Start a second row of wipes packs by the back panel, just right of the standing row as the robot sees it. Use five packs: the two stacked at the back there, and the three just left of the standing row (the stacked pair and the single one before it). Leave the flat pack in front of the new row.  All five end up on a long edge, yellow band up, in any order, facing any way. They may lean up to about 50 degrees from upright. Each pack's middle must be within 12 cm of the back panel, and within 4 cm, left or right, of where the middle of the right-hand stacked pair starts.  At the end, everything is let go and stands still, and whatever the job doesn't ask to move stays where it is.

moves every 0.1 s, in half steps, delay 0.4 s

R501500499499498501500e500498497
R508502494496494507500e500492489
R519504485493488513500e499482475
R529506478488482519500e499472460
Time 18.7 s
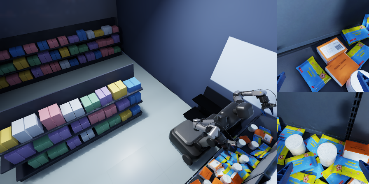C545 R733858395570555455445501417101e667856475 L901858510518555419402501479101e852860599

R536508474484476523500e502466452
R547510471481470529500e506458439
R556514468478464534500e511450428
R566520466475458537500e519444422
R574524469474454539500e529440417
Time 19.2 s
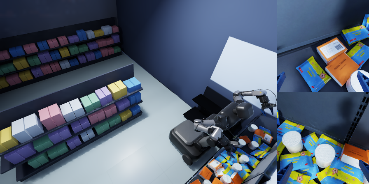C545 R737859392568559458455489412101e667852469 L901858510518555419402501479101e852860599

R583530471473450543500e539438413
R589536474471444545500e550438410
R594542479470440546500e562438412
R596546484468438545500e572442416
R597552494470434543500e582446420
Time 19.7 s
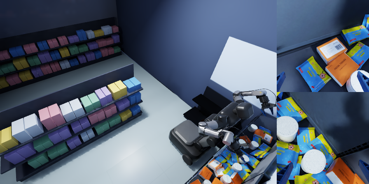C545 R753863383561572466497459409101e672839451 L901858510518555419402501479101e852860599

R598558499471432545500e592452427
R596564506471432545500e600456433
R592566513471432542500e603462444
R587564519474432539500e605470454
R583564524475432537500e605478462
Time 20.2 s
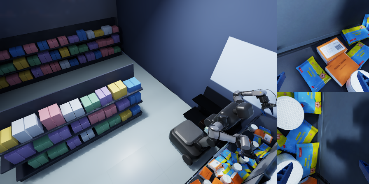C545 R777874379546585474562448441101e689825430 L901858510518555419402501479101e852860599

R576566528478436534500e604484469
R566566532481440532500e596490478
R556560531482444527500e589494485
R547554531485450524500e578496491
R539548526488458521500e569500494
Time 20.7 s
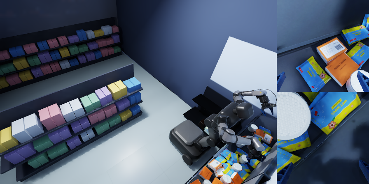C545 R800890383530592475595470503101e715817417 L901858510518555419402501479101e852860599

R532538522489466517500e557502499
R520528517492476512500e540502499
R512518511496486507500e523502499
R504508504500494503500e511502500
hold
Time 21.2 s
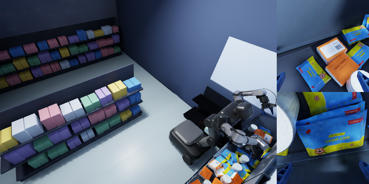C545 R813903390521594473587495549101e735815414 L901858510518555419402501479101e852860599

hold
hold
hold
R501502499499500499460
R506504497496500499460
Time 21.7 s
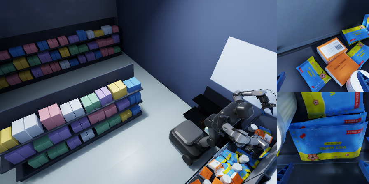C545 R815906392519594472582500557101e740816414 L901858510518555419402501479101e852860599

R506506497494500497460
R507506498494500497460
R504504498497500497464
R507504498497498497480
R506504497496500499494
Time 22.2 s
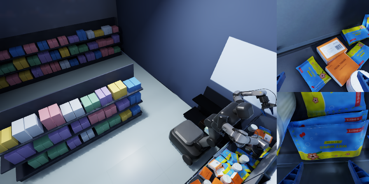C545 R815907391520593471583500556062e740816414 L901858510518555419402501479101e852860599

R503506497496500499500
R504508498496498499500
R504508498497500497500
R504508498497500497500
R504506498497500497500
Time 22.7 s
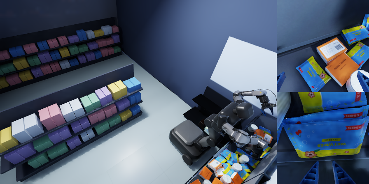C545 R817907390522592467583500556021e741816414 L901858510518555419402501479101e852860599

R506508500496500499500
R507508498496498499500
R503508500
R503506497497500497500
R506506497496500496500
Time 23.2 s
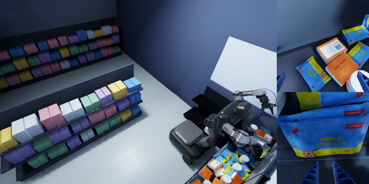C545 R818908389525590464583500556021e741816413 L901858510518555419402501479101e852860599

R506508500
R506510500496500499500
R504506498
R503508500497498497500
R504506498
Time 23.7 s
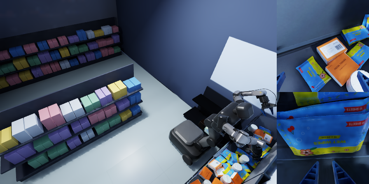C545 R820909388527588461583500556021e742817413 L901858510518555419402501479101e852860599

R503508497497500497500
R504506496
R503508500497500500500
R504506498
R504504496
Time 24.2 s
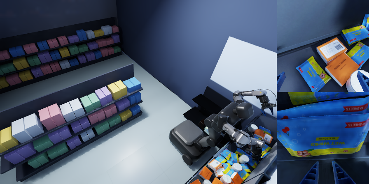C545 R821910387529586458583500556021e743818413 L901858510518555419402501479101e852860599

R504504493
R503504497e497512494
R503504497e497512494
R506502494
R505500491
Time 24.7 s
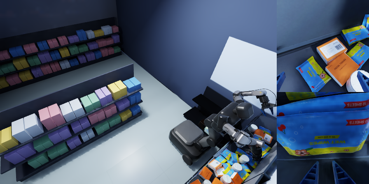C545 R822911386529585456583500556021e744818413 L901858510518555419402501479101e852860599

R504502496
R506500494
R500500500
R500500500
hold
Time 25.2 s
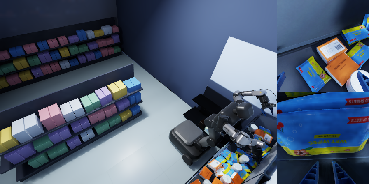C545 R823912385529585457583500556020e744820412 L901858510518555419402501479101e852860599

hold
hold
R499500501
R497502503
R497506503
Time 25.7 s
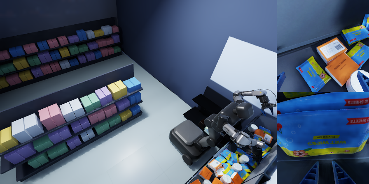C545 R823912385529585457583500556020e745820412 L901858510518555419402501479101e852860599

R499510501
R497512500
R499510501
R500508503
R501510501
R501510501
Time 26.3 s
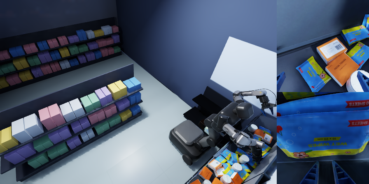C545 R823913385529585456583500556020e744820412 L901858510518555419402501479101e852860599

R500510503
R500510503
R500512503e497514494
R500500500
hold
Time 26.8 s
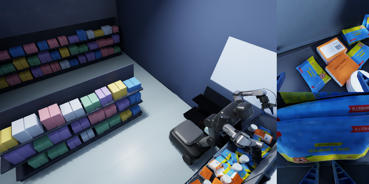C545 R823915385529585456583500556020e745821411 L901858510518555419402501479101e852860599

R499500501
hold
hold
R499500504499500499500
R497500506
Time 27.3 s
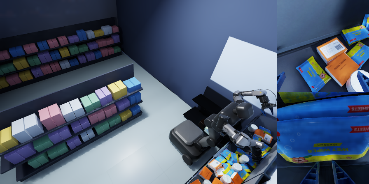C545 R823915385529585456582500557019e744823411 L901858510518555419402501479101e852860599

R497506503
R499508499
R496508504509500505500
R495504509517500511500
R492502514523502514500
R491500519526502516500
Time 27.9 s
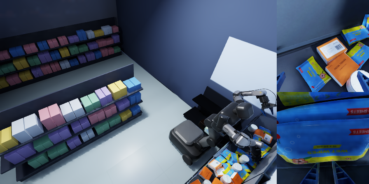C545 R822915386530585456583500557019e744823411 L901858510518555419402501479101e852860599

R502502504520502514517
R514502486512502508517
R512506484503500503513
R508506491500500500505
R504512498
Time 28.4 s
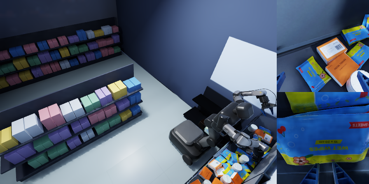C545 R821915388520594471582500557023e746822411 L901858510518555419402501479101e852860599

R503516500
R501516501e500518494
R500514500e498518493
R493508510509496505500
R485502516516492512500
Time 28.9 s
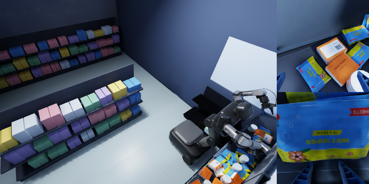C545 R823917386518595474583500556040e749824411 L901858510518555419402501479101e852860599

R490500513513494510500
R495502509509496505500
R496500507504498504500
R497500506
R494484497
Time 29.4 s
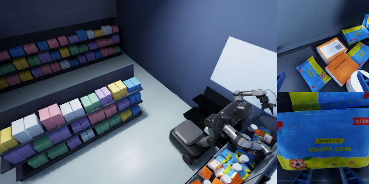C545 R821919388514597481580500560040e749827410 L901858510518555419402501479101e852860599

R488468492
R461440471
R438422458
R427428469504518496500
R432446490511532494500
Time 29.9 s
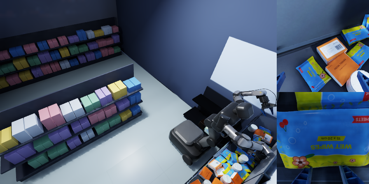C545 R819917388511598485579500561040e748827410 L901858510518555419402501479101e852860599

R431454497514536494506
R429454496513538493506
R432456496511538494508
R435458496513538495505
R439460497513536495507
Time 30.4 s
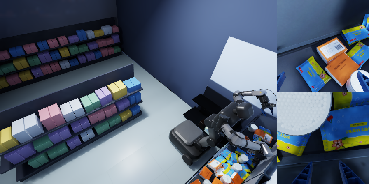C545 R803902383512599489587495549041e733821411 L901858510518555419402501479101e852860599

R442462497513538495505
R449466496513538493507
R452468495513538493500
R459474497513538495506e471486519
R467478497513538495500e479486516
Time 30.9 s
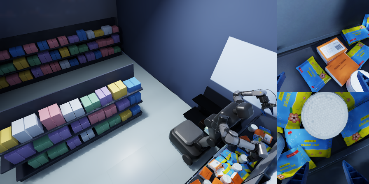C545 R786892383514599497598487515053e718819414 L901858510518555419402501479101e852860599

R481486493506522497500
R493494496501506499500
hold
hold
hold
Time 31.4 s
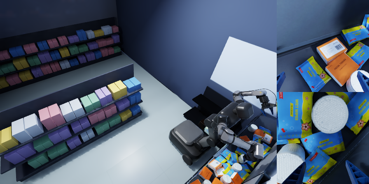C545 R776885382519598504597482482061e710817418 L901858510518555419402501479101e852860599

L501500499e501502499
L501504496497500503500e503506497
L504508490494500506500e508514494
L507512484492500509500e512524490
L507516479490500510500e517530485
L505518472489502514500e521536481
L505522463488502516500e525540477
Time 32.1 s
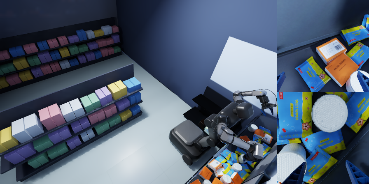C545 R776885382519598504596482480061e710817418 L901859509517555418402499479101e853861598

L503526453486504517500e528546471
L499526443486506520500e532548464
L494526434485508522500e537550455
L487526421485512522500e538550448
L480526411488514521500e541548440
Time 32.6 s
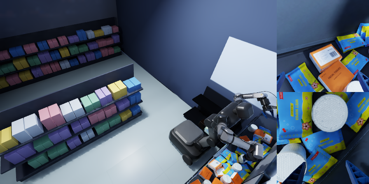C545 R776885382519598504596482480061e710817418 L902864502510549413403486481101e858869594

L469522402491516521500e544546431
L458518393491520521500e543542423
L446514385492524520500e543536414
L434512381495526517500e543530408
L419506379497528514500e542522401
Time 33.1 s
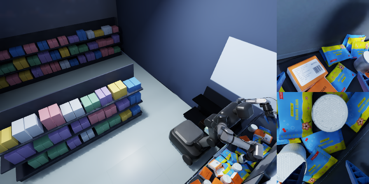C545 R776885382519598504596482480061e710817418 L899871483493540409406466492101e867881581

L407502380502528510500e539512396
L395498384503530506500e536502393
L383496391504532501500e531492389
L376496401506532497500e526484389
L371498410508532491500e521472388
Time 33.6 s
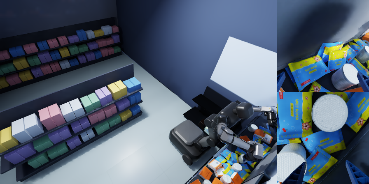C545 R776885382519598504596482480061e710817418 L883875454468534411413452512101e878888559

L371502421510530487500e516462391
L373506434509528481500e510456396
L376510445511526477500e505448399
L384516456509524473500e499442405
L396520464508522472500e494440414
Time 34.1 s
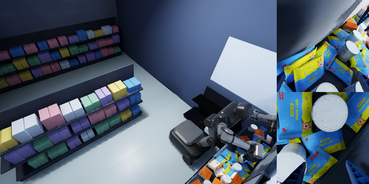C545 R776885382519598504596482480061e710817418 L853875429447540425418452532101e885884532

L409526471508520469500e487436421
L426530476506516467500e484434430
L439530480505512466500e482434438
L453530483503510465500e479434444
L466528484501508465500e476436452
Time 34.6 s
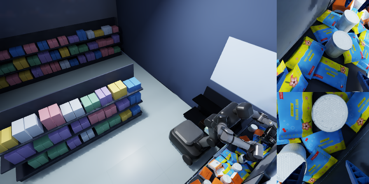C545 R776885382519598504596482480061e710817418 L825880417444559442417466545101e885871508

L478528485501506467500e476442461
L487524488499504469500e477446467
L495520487498502470500e478450474
L500514489498504476500e480456478
L503510489497502480500e483464483
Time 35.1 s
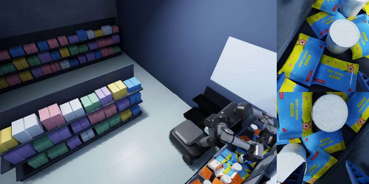C545 R776885382519598504596482480061e710817418 L812888412460576449415490552101e880855494

L505508489497500483500e484472488
L504506493498500487500e487480490
L501502496498500493500e491488495
Le497494497
hold
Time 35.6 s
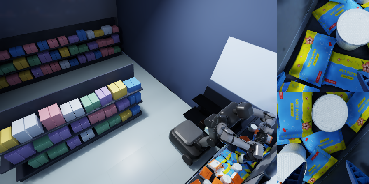C545 R776885382519598504596482480061e710817418 L812893409476582448416509553101e875844488

hold
hold
hold
L497510492e493504493
L495534470504500498500e480516478
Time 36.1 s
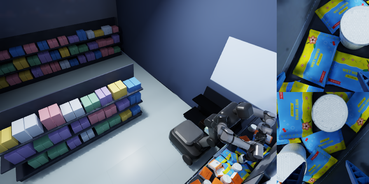C545 R776885382519598504596482480061e710817418 L813893408480583447416513553101e873842487

L496564449508500497500e462530464
L496584444510500496500e455538460
L499584452508498494500e457538464
L501558470506498497500e471526478
L503526489e488512492
L503508497
hold
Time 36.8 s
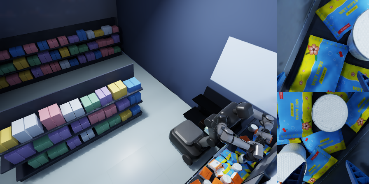C545 R776885382519598504596482480061e710817418 L811906398482585451417513554101e867847481

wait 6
L499502499
L497506500500500503500
L497508500500500506500
L499508499500500506500
L500504497
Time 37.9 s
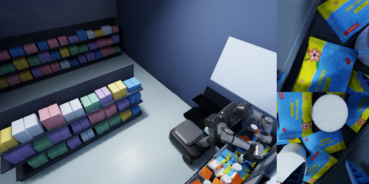C545 R776885382519598504596482480061e710817418 L811911396483586452417513554101e864850478

L500502497499500504494
L498504496500500506494
L500506497
L498504496500500506500
L494504497
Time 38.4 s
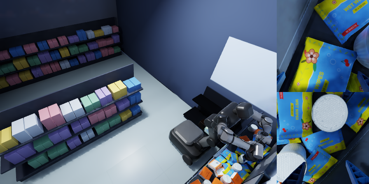C545 R776885382519598504596482480061e710817418 L810913396480586453416510554100e864852479

L500504497
L498504496
L498506496501500501500
L498508496
L498506496
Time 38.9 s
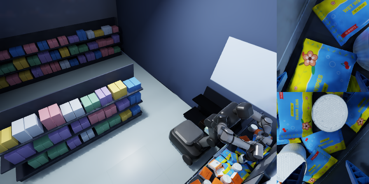C545 R776885382519598504596482480061e710817418 L810915395476585453416507554096e865854479

L497504497501500501500
L497506497
L498506496
L497506497501500501500
L499506499
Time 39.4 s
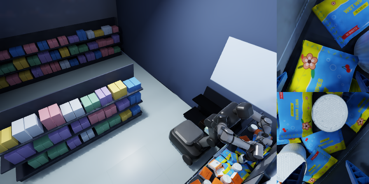C545 R776885382519598504596482480061e710817418 L809916394476585454416506554096e864855478

L499506499
L499506499
L500508500
L501506499
L501506499
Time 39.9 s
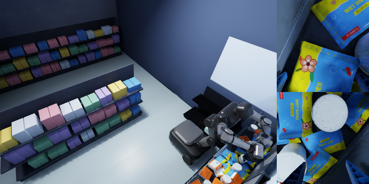C545 R776885382519598504596482480061e710817418 L809918394475585455416504554096e863856478

L500506500
L500508500
L500508500
L500508500
L500508500
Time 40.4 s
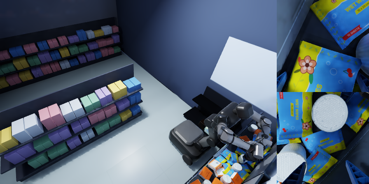C545 R776885382519598504596482480061e710817418 L809919393475585455416504554096e863856478

L500500500
L500500500
L500498500
hold
hold
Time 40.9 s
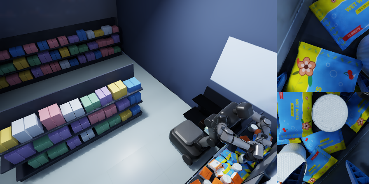C545 R776885382519598504596482480061e710817418 L808920393474585454416504554096e862857478

hold
R500500500504516498500 L501498501500500500464
R500500500511532497500 L500498500499500501464
R500500500514536494500 L500498500499500501476
R501500499514538494500 L501500499500500500477
R500484500514538494500 L503468500500500500477
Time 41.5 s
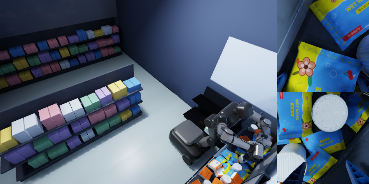C545 R776885382519598504596482478061e709817418 L808920393475585455416504554091e862857478

R500466500514536494500 L501438501
R501448499514536494500 L500400497487512499490
R501436499514538494500e505476513 L500386497479522499490
R519442518511536494500e502472516 L502398513476524499490
R533450535511536494500 L502418532476524499490
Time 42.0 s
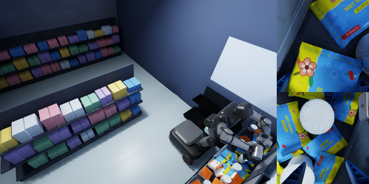C545 R776883383525596509582483446061e709817419 L809917394475586455416503554084e863855478

R541456547517532497500 L501430542477526498490
R539458546520530500500 L502434541477524498490
R539458546521528501500 L501434540476524499490
R539458546524528501500 L502436538476524499490
R536458543524530501500 L504438537476524499490
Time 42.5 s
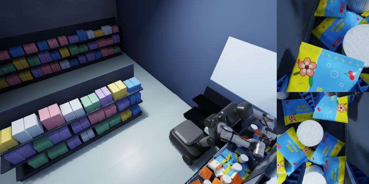C545 R780870387533594511557490419061e709813422 L808893398466577447429516568084e872847485

R536460540524530501500e524472512 L502438538477526498490
R535462542524528501500e523470514 L502438538477524498490
R533462537523530502500 L502438535476524499490
R535462539524530501500 L502442535477524501490
R535464539524528501500 L504442534477524501490
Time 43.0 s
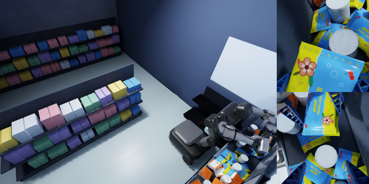C545 R789860399537590522532510406061e714808422 L808877408454567441446533578084e882845496

R533466537524528501500 L504442534476524499490
R532466536526530502500 L502444532477524498490
R530468535526530502500 L502446532479524499490
R530468535524530501500 L502448532477522501490
R530468535524528501500 L505450530477522501490
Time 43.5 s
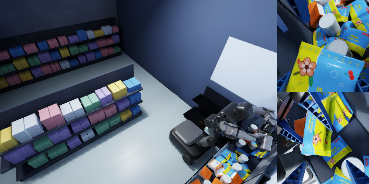C545 R798850410543585531505533406061e718803425 L809862418441555441466550580084e888845506

R529468536524528501500e498484517 L504450531477524498490
R516472521524530501500e490488516 L499452504479524499490
R504472507524530501500 L491458480477524501490
R501474499514518500491 L487464473487514502490
R501476499504504498491 L487464476
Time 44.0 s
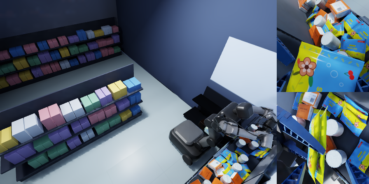C545 R806841419552577538479554419061e718801427 L808849427429544445485567573084e890848511

R500484500500500500494 L491478489
R501494501 L497494497
hold
hold
hold
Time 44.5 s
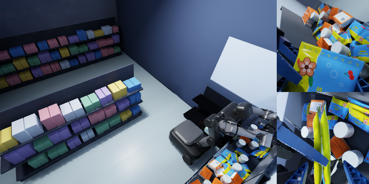C545 R807835421557572539466564431053e717800429 L807840423422538450494575566084e888849505

R501500501500500500460 L499498499
R501502501500500500460 L500498497
R501502501500500500462 L499498499
R500502500500500500477
R500502500500500500478
R500502500500500500478
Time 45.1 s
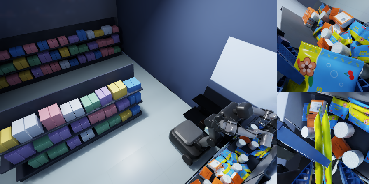C545 R807835421557572539466564431031e717799429 L806839423422538450494575566084e887849505

L500496500500500500515
L501496501500500500515
L501496501500500500512
hold
hold
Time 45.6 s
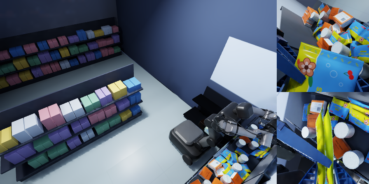C545 R808835421557572539466564431022e717799429 L806840423422539450495575566084e887848504

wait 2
R500504497499498499490e501500499
R503518489493496499490e503502497
R504536479484492499490e506504494
R503558467476486502490e507508490
R500578459469480504490e510510487 L499494499
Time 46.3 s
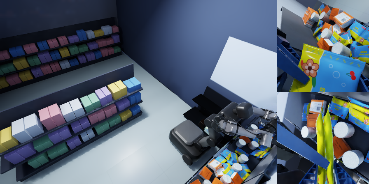C545 R808835421557572538467563430022e717800429 L806839423422539450495575566097e887848504

R505584457466476501490e510510487
R502590455463472501490e508512486
R498596453459466502490e511514483
R498596456459460502490e511516483
R496594460459458502490e511516483
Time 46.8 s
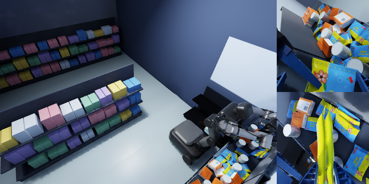C545 R809848413554579530477547415022e719801427 L806839423422539450495575566098e887848504

R495592462460456504490e511516483
R494586469462454505490e511516483
R497578475465454505490e510516484
R498568482470456502490e508516486
R498558487475462501490e505514489
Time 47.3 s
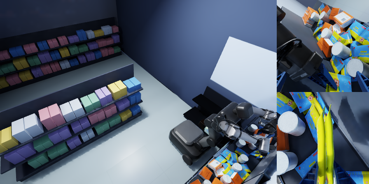C545 R809871400546588514510510401021e721805423 L806839423422539450495575566098e887848504

R497546492479468502490e504510490
R498534496486476503490e504508493
R500520497492486503490e504506496
R501508501497494500490e501502499
hold
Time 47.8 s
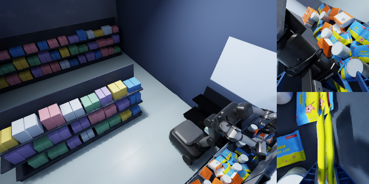C545 R808888394541591504547482414021e722808420 L806839423422539450495575566098e887848504

hold
hold
hold
L503510500504498498500e502498504
L507536501513494495500e503490508
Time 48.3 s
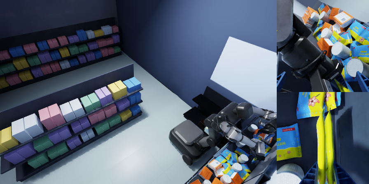C545 R808892393540592503555478419021e723809419 L806839423422539450495575566098e887848505

L520570505525486488500e507480518
L534600511536480482500e510472524
L553624520545472479500e511464529
L574640532550462476500e512460539
L597646546555456475500e510456545
L613642561556450476500e508456549
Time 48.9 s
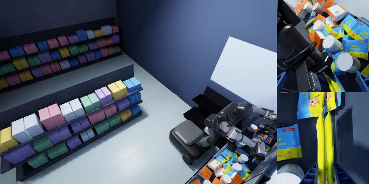C545 R808892393540592503555478419021e723809419 L809849424428549451493565576098e888845507

L626632576556442479500e507460554
L629618590551440482500e506464558
L624602599546440483500e504468559
L611586604541442486500e503474555
L594568598534446488500e500480552
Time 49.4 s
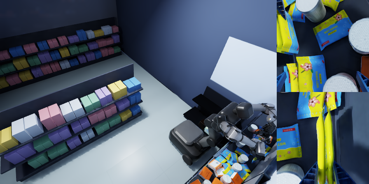C545 R808892393540592503555478419021e723809419 L832884434459582461467527591098e890835517

L576550589528454491500e498484545
L553534570520468494500e498488534
L529520542511480497500e499494524
L510508518504492498500e499498510
L503500506
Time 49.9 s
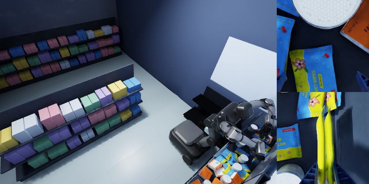C545 R808892393540592503555478419021e723809419 L860907458486597481425502567098e891829530

hold
hold
hold
R501510499 L506504494500502500492
R506522497 L511510483500502500492
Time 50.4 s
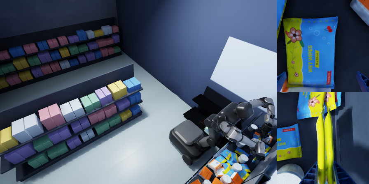C545 R808892393540592503555478419021e723809419 L865911465490598486418500557098e891827534

R506530497 L515514478
R506530497 L514514480
R507528496 L508522488
R508528494 L501528496
R507528496 L497528500
R507530496 L496522499
R504528496 L496520499
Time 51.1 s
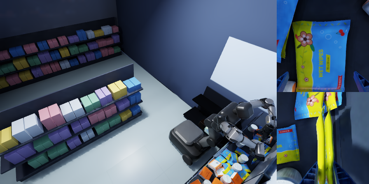C545 R810896393541591503555478419021e725810418 L868913461490598486418500558091e891829531

R500526497 L496518499
R497520497 L497518500
R499516499 L497516500
R504508493490500496514 L499512501
R508504486481500491512 L499510501
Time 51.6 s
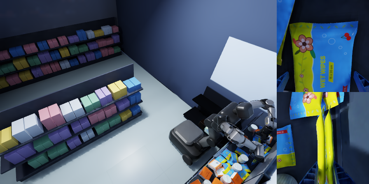C545 R812903392541591503555478419021e728812416 L868918461490598486418500558091e892831529

R508496486481498488509 L497508500500502500470
R505494483481500488500 L496506499500502500470
R505490483480500486500 L497506500501502501481
R505488486480500486500 L496504499501500501485
R497476494488500492500 L494474497500500500485
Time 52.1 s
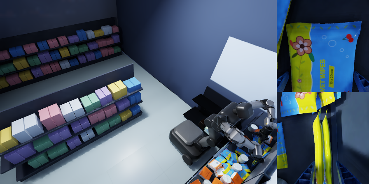C545 R813905389545589495554468422032e728812416 L868921461490598486418500558085e892832528

R487468505 L490442496500500500485
R482452505513510501500 L488406489489514497490
R479442508526518502500 L490388485480528495490
R498444523527522501512 L480414478476532493490
R512456539528522502512 L467446471474532495490
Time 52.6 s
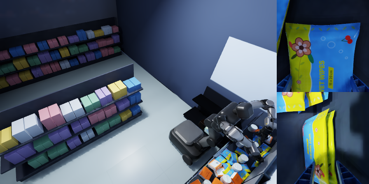C545 R814901386554583483549453427032e724808420 L867918461489599487419499558075e892831529

R518464551528520502519 L461462471477532495490
R519466546528522502513 L463462470476532493490
R517468546530522504517 L463462470476532493490
R517466543528522502511 L464464471477532495490
R517468543528522502506 L467464471476532493490
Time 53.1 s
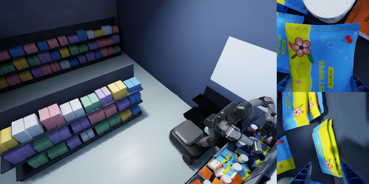C545 R812889393550587494536473411046e720806422 L861898456488595473435514575075e890824535

R515470545528520502500 L467466474476532493490
R515472542528520502500 L467466474477532495490
R514472541530522504500 L468468475477532495490
R512472539530522504500 L468470478477532495490
R512474539528522502500 L468470478477532495490
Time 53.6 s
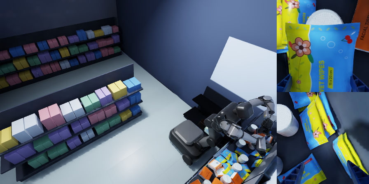C545 R816881406548587508516500401066e724803423 L852889449483589457461534586075e890823537

R514476538528522502500 L470472479479530496490
R514476538530520504500 L470472479479530496490
R512476537530520504500 L473474479477530495490
R511478535530522504500 L474474481476530496490
R509478534530522504500 L474474481479532496490
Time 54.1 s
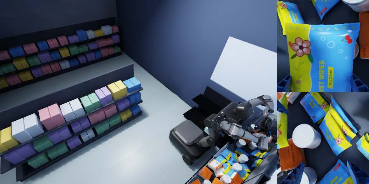C545 R820874416550584522495528404066e726802424 L844881442473580446489553584075e890823539

R509478534528522502500 L477476481479530496490
R509480531528522502500 L475476479477530498490
R509482531531522502500 L476478482479530496490
R503478517518512501490 L481470476487518499490
R499476504504502501490 L485464472
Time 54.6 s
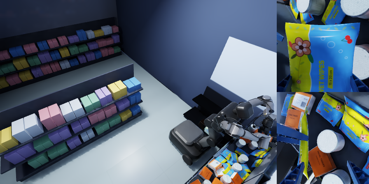C545 R823868426554577534476552418066e726801425 L837874438460570440516569570075e890825539

R500474497500500500476 L485464472
R501474499500500500481 L485464475
R500486500499500501490 L493478485
R501496501 L497490494
hold
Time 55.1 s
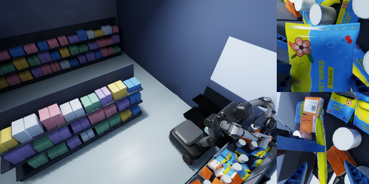C545 R824862431557572540467564431053e725801425 L832868432451564440528576558075e891827535

hold
hold
R499502501500500500462
R500504503500500500462 L497496497
R500502503500500500476
R501500501501500499489
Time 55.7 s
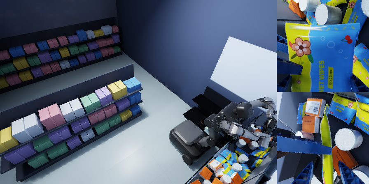C545 R824859431557572539467564431039e725800426 L831864430451563440528576558075e891826532

R501500501501500499490
R500500503500500500490
L500496500500500500518
L500496500500500500518
L500498500500500500513
hold
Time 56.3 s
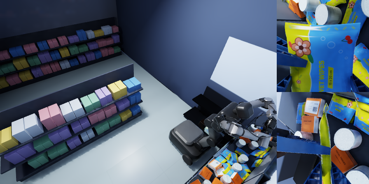C545 R824860430557572539467564431011e725800426 L831864429451564440528576558075e890826531

hold
hold
R500502497500498500490e501502499
R498508490493494499490e503502497
R494520480486488497490e504504496
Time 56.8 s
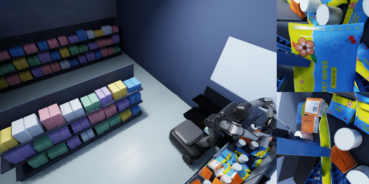C545 R824860431557572539467564431011e725800426 L830863429451563440528576558091e890826531

R489532471479480496490e505506491
R485542461473476496490e508510488
R482548455469472498490e508512488
R480550451466466498490e510512487
R476554447463462498490e511514486
R473558444465460499490e510514487
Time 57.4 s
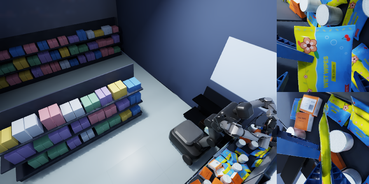C545 R823864427555575536478555420011e726801425 L830863429451564440528576558091e890826531

R473558444465458499490e511516486
R470558444465458502490e510516487
R470554447466460504490e508516486
R472548451472460503490e508516488
R472544457476462505490e508514488
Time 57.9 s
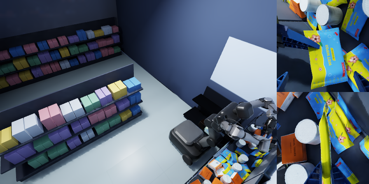C545 R817878413546585527511525404011e728804422 L830863429451564440528576558091e890826531

R474540461478468506490e507512490
R477532469482474505490e504510493
R484522476489480503490e503508494
R490514485494490503490e501506496
R494508492e501502499
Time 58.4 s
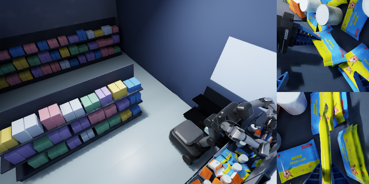C545 R810890401536592518546499411011e730808419 L830863429451564440528576558091e890826531

R499502499
hold
hold
hold
L514522497503502489500e498498493
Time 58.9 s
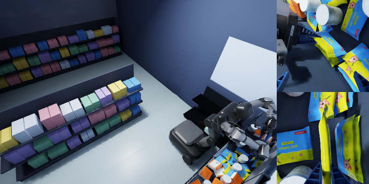C545 R808894397532594515556494417011e731810417 L830863429451564440528576558091e890826531

L558576489510510460500e495496468
L611632485521520429500e489494439
L660654492533526407500e481488421
L687634510540528400500e473484419
L679584521540524411500e470482433
L622538517528514441500e478486457
L548508505511506477500e488492480
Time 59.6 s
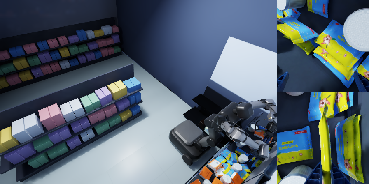C545 R807894397532594515556494417011e731809417 L848883428474584452559553561091e889825524

L507500498
hold
L497498497
L497498497
L497498497
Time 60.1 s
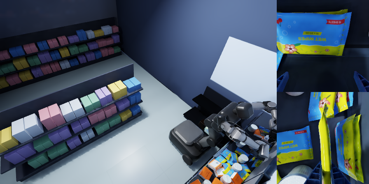C545 R807894397531594515556494417011e731809417 L879899431517595475582500557091e884823511

hold
hold
hold
L506526494e501512490
L517580485e505534477
L521598490e507542476
L513558501e504526487
L504514501
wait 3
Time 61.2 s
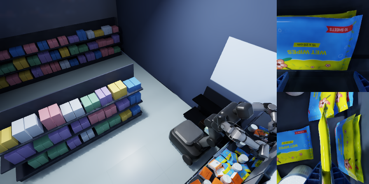C545 R807894397531594515556494417011e731809417 L881911429517595474583500556091e885827508

L497502497500500500460
L497502494500500500460
L496502493500500500464
L496502493500500500483
L496502496500500500494
L500502494
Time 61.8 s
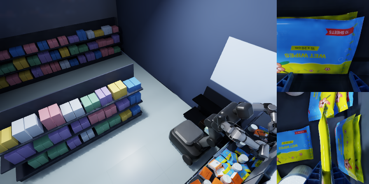C545 R807894397531594515556494417012e731809417 L881912428517595475583500556069e885828508

L501502493
L500502492
L500502494
L501502496
L503502494
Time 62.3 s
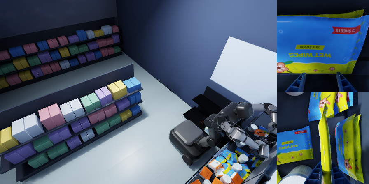C545 R807894397531594515556494417012e731809417 L881913427517595475583500556043e884828506

L503502491
L503502494
L501500496
L503500494
L505500491
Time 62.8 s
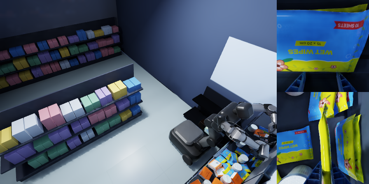C545 R807894397531594515556494417012e731809417 L881913425518595475583500556043e884829505

L500500500
L500500500500500500500
hold
hold
hold
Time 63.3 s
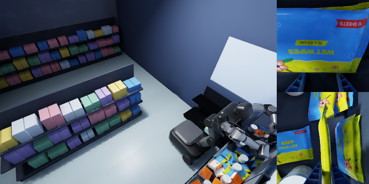C545 R807894397531594515556494417012e731809417 L881914425517595475583500556043e884829504

L497500500
L496502502499500499500
L496502502
L494504500
L496504499
L494506497
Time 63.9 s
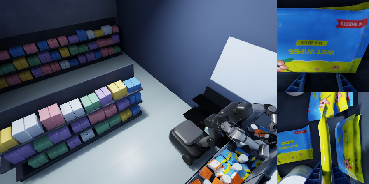C545 R807894397531594515556494417012e731809417 L881914425517595475583500556043e884830504

L494508497
L496508499
L497506500
L500508500
L500510500
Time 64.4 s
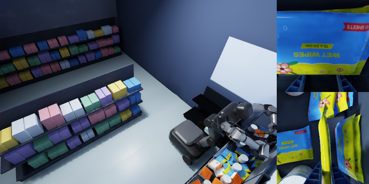C545 R807894397531594515556494417012e731809417 L880914424517595474583500556043e883830504

L501510501
L501510501
L501510501
L500510503
L499510501
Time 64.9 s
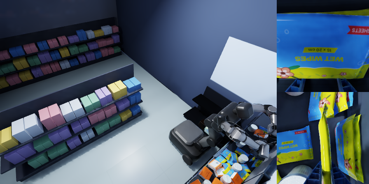C545 R807894397531594515556494417012e731809417 L879916424517595474583500556043e883830503

L499510501
L499510501
L501508501
L501506501
L500500500
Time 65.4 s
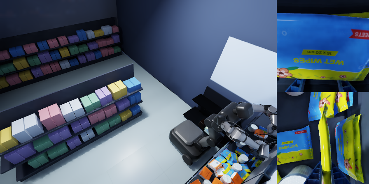C545 R807894397531594515556494417012e731809417 L879917424517595474583500556043e883831503

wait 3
L500502500
L501502499
L501510499
L500518500
L499516510501498501500
L499512521506498503500
L499510530509500505500
L498512537512500508500
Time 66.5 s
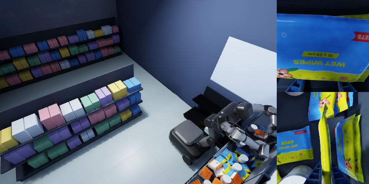C545 R807894397531594515556494417012e731809417 L879918424517595475583500556043e883832502

L497514538513498507500
L498514537511498505500
L501512531510498504500
L501512525507498501500
L500490520507488513500
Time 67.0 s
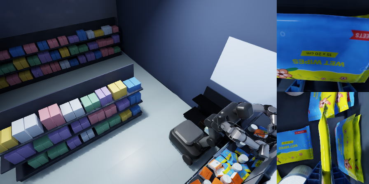C545 R807894397531594515556494417012e731809417 L879919427514596477583501555043e884831504

L499468518510476524500
L485452527508470527528
L470446540505472527528
L464448549505474527536
L467450549505472527522
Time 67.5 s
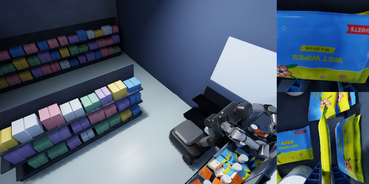C545 R807894397531594515556494417012e731809417 L878917432508598484579504561043e885831506

L481472529508438521512
L496490507512402514500
L500500500514394511500e487476490
L500498500514394511500e486474489
L503498500514394511500
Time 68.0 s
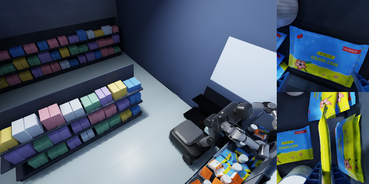C545 R807894397531594515556494417012e731809417 L870906442487599489554516583089e887827513

L501500499513396512500
L501500499507442507500
L501500499501486501500
hold
hold
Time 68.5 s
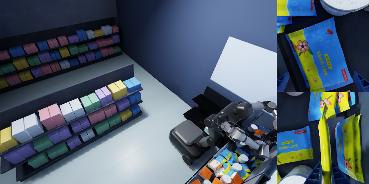C545 R807894397531594515556494417012e731809417 L870905442486598489458504590090e885823512

hold
L501510501
L503520503501496501500
R503508497 L503528506503494500500
R504516496 L503530506503494500500
R506522494 L503530506501494501500
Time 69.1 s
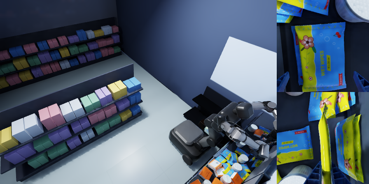C545 R807894397531594515556494417012e731810417 L870905442486598488444502583090e884822511

R506524494 L503530506501494501500e510524501
R506524494 L500526506e510524498
R506524494 L497522503
R506522494 L497518500
R507522496 L496516499
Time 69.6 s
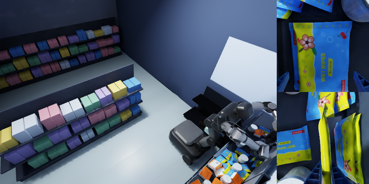C545 R808897396531594514556494417012e732811417 L871911442486598489439501580090e885824511

R506522497 L499516501
R503524500 L500518503
R500520500 L500514503
R500516500 L497510503
R503508491490498493514 L499506501501500501470
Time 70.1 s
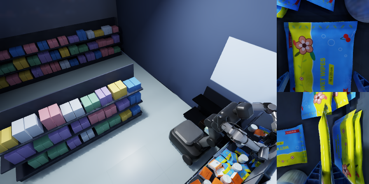C545 R810902394531594514556494417012e735813415 L871916442486598489439501579090e886828510

R507502484480500486511 L500504503501500501470
R507492484477500484508 L499504504503500500482
R508490486477500484500 L499504504501500499484
R498476493487500490500 L504472507500500500485e503498511
R489464500 L507442510501500501485e502484518
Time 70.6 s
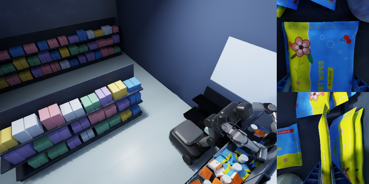C545 R811906393535593510556488418017e734813415 L871918442486598489439500579078e886828510

R486446500511510500500 L514406505489512500490
R484438502524522501500 L517388502477524498490
R500442517525528499512 L489412497473526496490
R516454538525526499512 L460446490473528496490
R521460550526524502519 L447462488474530498490
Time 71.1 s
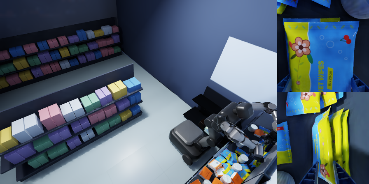C545 R810900391542591500553475419022e728810418 L872911444486598489440500580076e886827513

R521462548526524502513 L452460487474528498490
R521464548527524501519 L453462488473528496490
R518466545527524501513 L456464488473528496490
R518466545526524502516 L456466488474528498490
R518466542526524502510 L457466490474528498490
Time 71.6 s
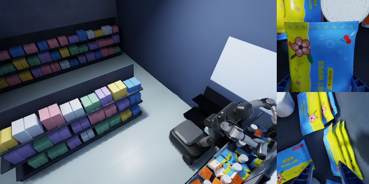C545 R812888399542590512532497405041e727807420 L865894442483594472462520590076e888821525

R516468541526524502505 L459468491474528498490
R515470539526526502500 L462470491474528498490
R515472539527526501500 L463472492474526498490
R514474538527524501500 L463474492474526498490
R512474537526524502500 L464474494476528496490
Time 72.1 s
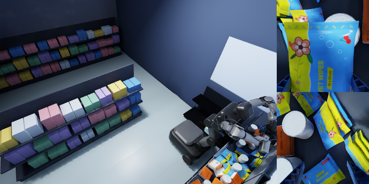C545 R816879411544586524509522403066e729804422 L853885439475586456486542590076e888821532

R512476534526526502500 L467474494477528498490
R511476532527526501500 L469474492476526499490
R511478529527526501500 L470478494474526498490
R511478529527526501500 L472480495474526498490
R511478529527524501500 L472480495476526499490
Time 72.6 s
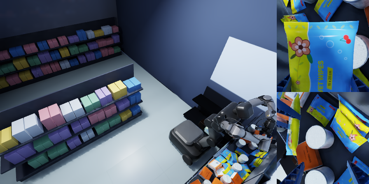C545 R820872420550580533486545412066e728802423 L843878437465576445510561578076e889822537

R509480525516514501500 L474480495486514500490
R508482524 L477482495
R506478517500500500490 L480470483
R502474507500500500490 L482462475
R501472501500500500476 L488460472
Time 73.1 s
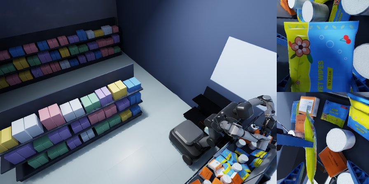C545 R823866428557572539467563430066e726801425 L835873436452564440528576559076e890824540

R503474500500500500481 L488464475
R501484501500500500490 L493478485
R500494500 L497490494
hold
hold
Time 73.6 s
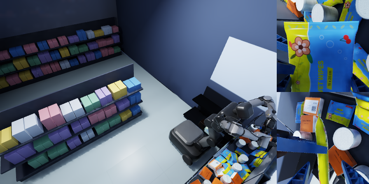C545 R824861431557572539466564431044e725799426 L831866431452564440528576558076e889823535

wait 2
R501502501501500499462 L499496499
R501502501501500499462 L499496499
R500502500500500500477
R501502501500500500490
R501502501500500500490
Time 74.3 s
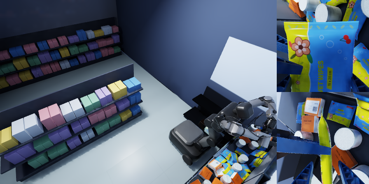C545 R824859431557572539466564431031e726799427 L831864430452563440528576558076e889822533

R500500500500500500491
R499500501 L500498500500500500517
L500496500500500500517
L500498500500500500513
hold
hold
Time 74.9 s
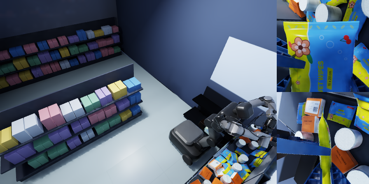C545 R824859431557572539466564431010e726799427 L830864430452564440528576558077e889822533

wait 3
R500504497497498500490e501502499
R498512490493492499490e503502497
R495520482486486497490e506504494
R491534472480480498490e508508491
R488542466474474498490e511510488
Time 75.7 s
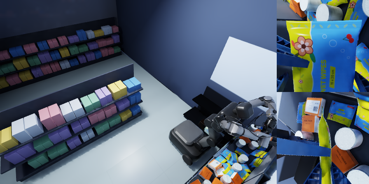C545 R824860431557572539466564431012e726799427 L830863430452563439528577558092e889822533

R484550459472470498490e512512487
R481552457469466498490e514512486
R478558451467462499490e515514484
R475560451466458501490e517516483
R473562450468458502490e517518483
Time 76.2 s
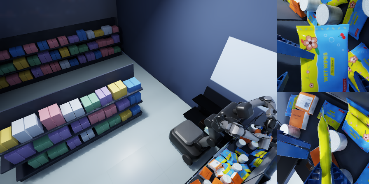C545 R822867424553577535482550416012e727801425 L830864430452563440528577558092e889822533

R472560451470456502490e517518483
R471558453472456503490e515518484
R472554457475460503490e514518486
R472548462479462505490e512518487
R475542468482466505490e511516488
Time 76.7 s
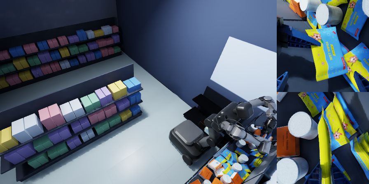C545 R816881411542587527518521404011e731805421 L830864430452563440528577558092e889822533

R481534474486472503490e510514490
R485526481490480504490e507510493
R490516490494488503490e507506496
R497508500e503502497
hold
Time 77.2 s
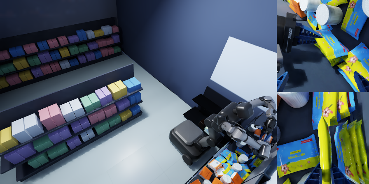C545 R809893400532593520550502413011e733809418 L830864430452563440528577558092e889822533

hold
hold
hold
hold
hold
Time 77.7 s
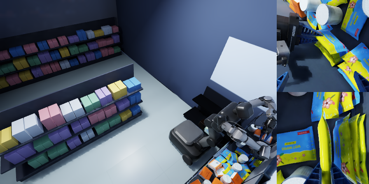C545 R807896398529594519556499417011e734810417 L830864430452563440528577558092e889822533

L501500499500502500500e501500499
L503504500498504496500e500500497
L508508497498506490500e500500494
L510514498498512484500e500500489
L513518495497516480500e500500486
L515522495497518477500e500500483
L517524497497522475500e498500482
L518526495497526472500e498500479
L521530495496528469500e497500475
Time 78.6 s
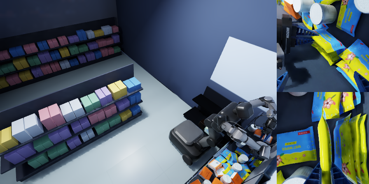C545 R807896398529594519556500417012e734810417 L832866430453567442538574555092e889822531

L525532497498532468500e497500475
L525532499498534468500e495500473
L528534499499536466500e495500473
L528536502501540465500e494500469
L530534501502542466500e494500469
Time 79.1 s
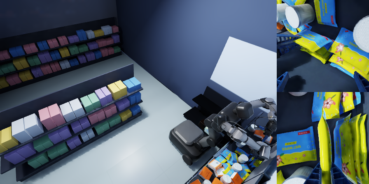C545 R807896398529594519556500417012e734810417 L837874429459577451568562540092e888822526

L530534504503542467500e492502470
L533534506503544467500e492502470
L533532509505546469500e491500472
L533530509506546470500e489500471
L533526509509544473500e488500469
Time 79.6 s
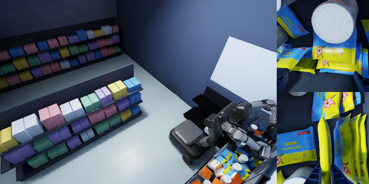C545 R807896398529594519556500417012e734810417 L845884430470589465593536510092e887822518

L533524512511544474500e488500469
L531522511509544476500e488502472
L530520512512542479500e488502475
L529516513512540481500e488500475
L527512512511538483500e490500479
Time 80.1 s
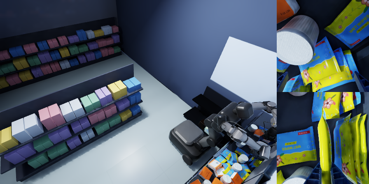C545 R807896398529594519556500417012e734810417 L853893434484597481595510471092e884823511

L526510511511534486500e488500480
L523508511511530488500e490500482
L520504511511526488500e491500483
L514502508508522491500e491500486
L511502505507518496500e494500489
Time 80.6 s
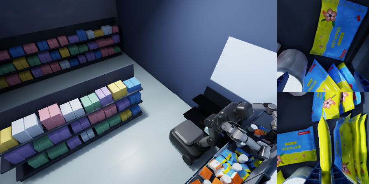C545 R807896398529594519556500417012e734810417 L861898437497600495578499438092e882824505

L510500504507514496500e494500492
L506498500503508497500e496500493
Le499498499
hold
hold
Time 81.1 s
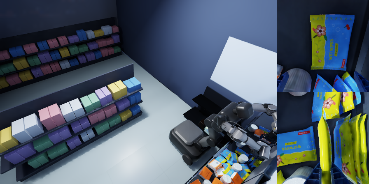C545 R807896398529594519556500417012e734810417 L865899440505600504564500423092e880824502

hold
hold
hold
hold
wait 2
L501512499500500500495
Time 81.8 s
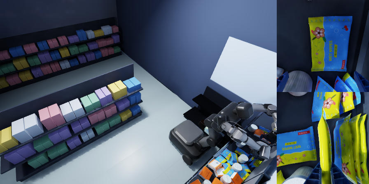C545 R807896398529594519556500417012e734810417 L866899440506600504562500421092e879824501

L503522497499500499495
L504530498
L504532498e491490495
L503532497e489486495
L506526497
L503526497499502499500
L503530497
L503532500
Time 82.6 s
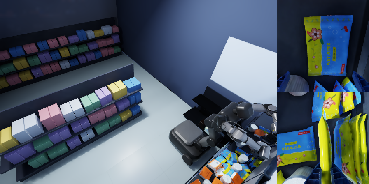C545 R807896398529594519556500417012e734810417 L867905439506600503562499421088e879824500

L503532497500500497500
R500508497 L503530497e497504492
R501518496 L501530499
R503522494 L501526501
R503522494 L500524500
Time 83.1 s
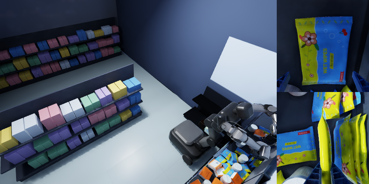C545 R807896398529594519556500417012e734810417 L868911437507600502561497421088e879825499

R504522493 L501522501
R504522493 L501520501
R503522494 L500518500
R501522496 L500516500
R500518497 L500514500
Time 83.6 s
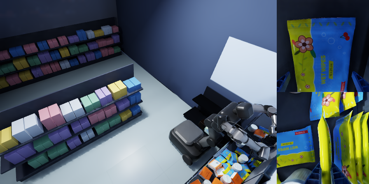C545 R808900397529594519557500418012e736812416 L869917437508600501561496421086e879827498

R499512499 L500512500
R501506493494500497514 L500508500500500500474
R504502487491500495510 L500506500500500500474
R507494484488502492507 L500506503500500500484
R505490483488502492500 L500506503500500500485
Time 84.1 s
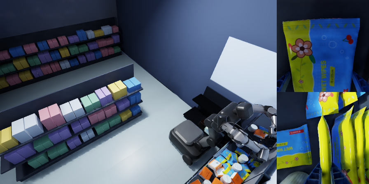C545 R809905396529594519556499417012e737814415 L869920437508600502561497421086e879828497

R498474490494500494500 L503474506500500500486
R493462493 L509444508500500500486
R489446495506508500500 L511406505499486507490
R487434493511516500500 L512390508497470514490
R500444506514520500512 L497418500496466518490
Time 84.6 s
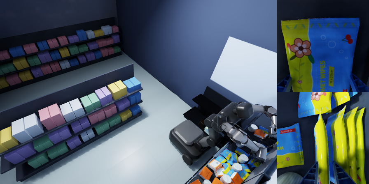C545 R810905394533593512556490418021e734812415 L869920437508600501561496421075e879828498

R513462521514520500512 L476456496496466518490
R515472531514518500519 L466474498499466518490
R515472531514516500513 L467472497498468517490
R513474532516516501518 L469472495498468517490
R515474531514518503512 L467474497498468520490
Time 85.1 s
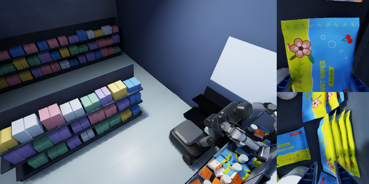C545 R808893394535592516547498412029e731809417 L869900439497600500576503435075e880821504

R515472531513518501507 L467474497498466520490
R512474531514516500500 L469476498498466517490
R512476531516516501500 L469474498498468517490
R512476528516518501500 L469474498496468518490
R512474528516518501500 L469476498496468518490
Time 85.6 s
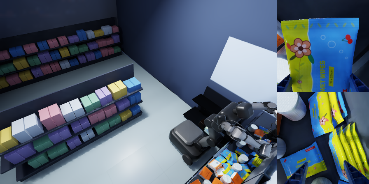C545 R812886403537590522532510406055e732807419 L861894438480598495591517461075e881820508

R511476529516518501500 L470476499499468518490
R512476528516518501500 L469476498499468518490
R512476528513518501500 L470476496496468518490
R512478528513518501500 L470476499496468518490
R512476528514516500500 L473476499499468518490
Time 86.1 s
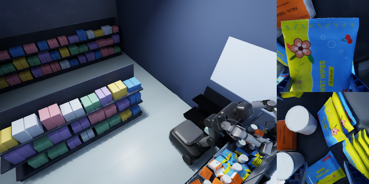C545 R815880410540587529516524404056e732805421 L853888438467593485594532490075e883818514

R512478525516518501500 L473478499499468518490e512508531
R512478525516518501500 L473478499498468517490e512510534
R512478525514518500500 L472480501496468518490
R512478525514518500500 L473480499496468518490
R510476524516518501500 L473480499498468517490
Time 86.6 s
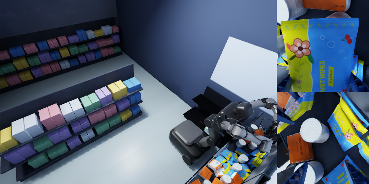C545 R818875418544583533501537407056e731803423 L846882436458586472586547518075e885817522

R510478524516518501500 L473480499499468518490
R510478524514518500500 L475480501499468518490
R510478524514518500500 L477482501498468517490e503506525
R509478522514518500500 L476482499498468517490e505506524
R509480522516518501500 L475482501498468517490
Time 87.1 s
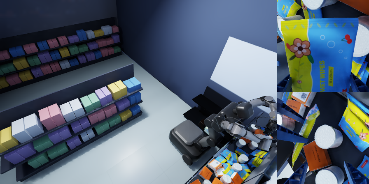C545 R822870425549579537485550414056e730801424 L839876435455578456567562541076e887817531

R506476511516518501500 L480474489498470517490
R503470503514518500500 L483466478496470516490
R500470497508512500482 L485466475497482509490
R499472499503504500482 L483470481e504508473
R500484497501502499490 L493482487e509516479
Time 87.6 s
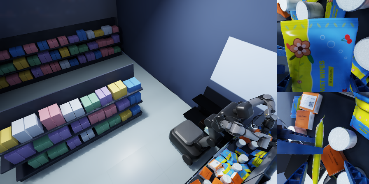C545 R824865431554574539471560426056e728799426 L833871434459570441539571558075e886817536

R501492499 L494496494
L497504500
hold
hold
hold
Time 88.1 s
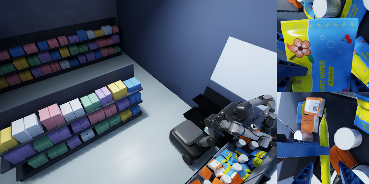C545 R824860431557572539467564431039e726798428 L831864430462567436529574560075e886816534

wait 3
R500502500500500500462 L500500500
R501502501500500500462 L500498500
R501502501500500500476
R500500503500498500489
R500500503500498500490
R502500504500500500490
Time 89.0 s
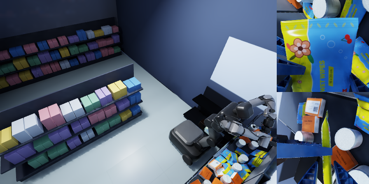C545 R824859431557572539466564431018e726798428 L830864430462567436529574560075e886816533

L500498500500500500518
L500496500500500500518
L500496500500500500513e506512497
Le506512497
hold
hold
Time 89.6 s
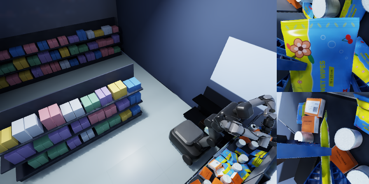C545 R824860431557572539466564431011e726798428 L831864430462567436529574561085e886816533

hold
hold
R498504496497498500490e501502499
R496512490493492499490e503502497
R493522482486486497490e506506494
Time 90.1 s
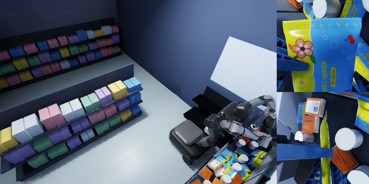C545 R825859431557572539467564431011e726798428 L830864430462567436529574561092e887817533

R488534472480482498490e507508490
R486540465474476498490e510510487
R484548459472470498490e512512487
R481552457469464498490e514514486
R476558452467462499490e514516483
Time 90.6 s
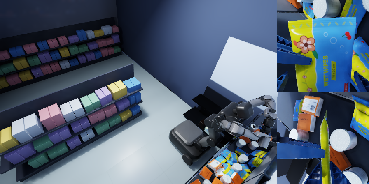C545 R823863428555574538473559424011e727799427 L831863430462567436529574561092e887817533

R475558451467460499490e514516483
R472560451469458501490e514518483
R472558451470458502490e514518483
R471556453472458503490e512518484
R472552457475458503490e511518486
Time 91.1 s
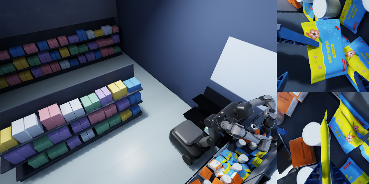C545 R818875417546583531502533406011e730802423 L831864430462567436529574561092e887817533

R472548462477462503490e508518486
R475540468482468502490e505514489
R480532472486472503490e505512491
R484526476489480503490e505510491
R490516488494488503490e503506494
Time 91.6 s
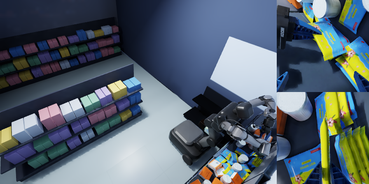C545 R811889405534591523540508409011e733806420 L831864430462567436529574561092e887817533

R496506496e501504499
hold
hold
hold
hold
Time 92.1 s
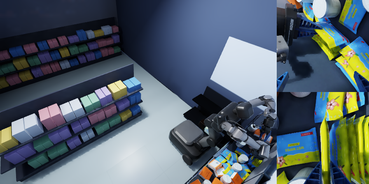C545 R807896400528594519556500417011e734809418 L831864430462567436529574561092e887817533

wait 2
R500510500 L506498506
R500518500 L513496512
R500524500 L517494517
R499524501 L515494517
R499524501 L513494518
R499524501 L515496519
R499524501 L516496518
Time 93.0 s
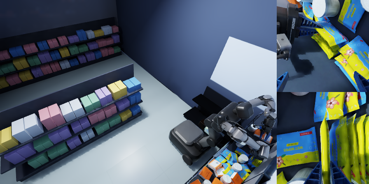C545 R807898400528594519557500418012e734809417 L832863431462567437529574561092e887818535

R499524501 L515494517
R500520500 L515494517
R499516499 L515496517
R501508493500500500514 L516496518
R505502489500502500509 L515494519
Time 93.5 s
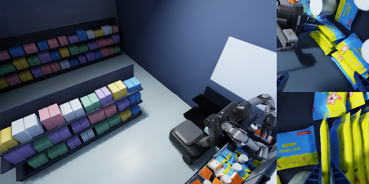C545 R807903400528594519557500418012e735811416 L836862435462567437529574561092e887819540

R507498487500502500506 L513494518
R507496487 L515494517
R501480490 L512486514
R496464493 L509478511
R494444492 L509466511
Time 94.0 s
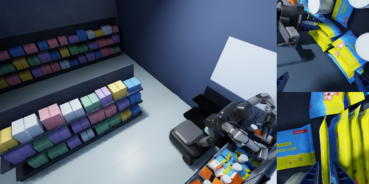C545 R808906398528594519556500417021e736812415 L839860440462567437529574561092e887819546

R491434489 L510458512
R479430505 L512450514
R467432521 L512448514
R461436526 L512448514
R465440525 L510450515
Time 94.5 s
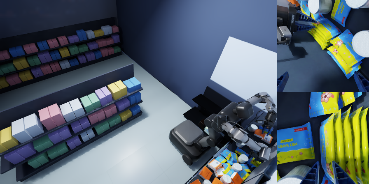C545 R807898396527594519556501417020e735811417 L842856443462568437529573561092e886819549

R481466515 L506470508
R494488503 L501488501
hold
hold
hold
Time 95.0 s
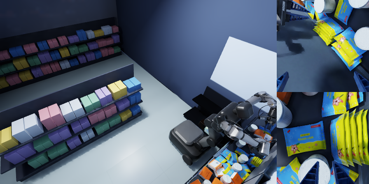C545 R799883400528594519556500417020e726805421 L845844447462568437529574561092e885818551

hold
hold
hold
hold
hold
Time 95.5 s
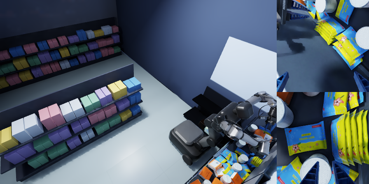C545 R799882401528594519556500417020e725805422 L845844447462567437529574561092e885818551

hold
hold
hold
hold
hold
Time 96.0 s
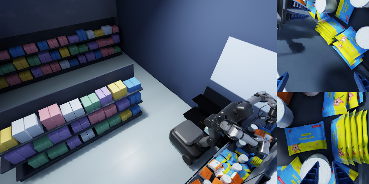C545 R798882401528594519556500417020e725805422 L845844447462567436529574561092e885818551

hold
hold
hold
hold
hold
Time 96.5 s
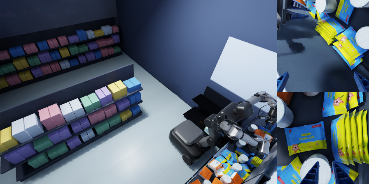C545 R798882401528594519556500417020e725805422 L845844447462567436529574561092e885818551

done
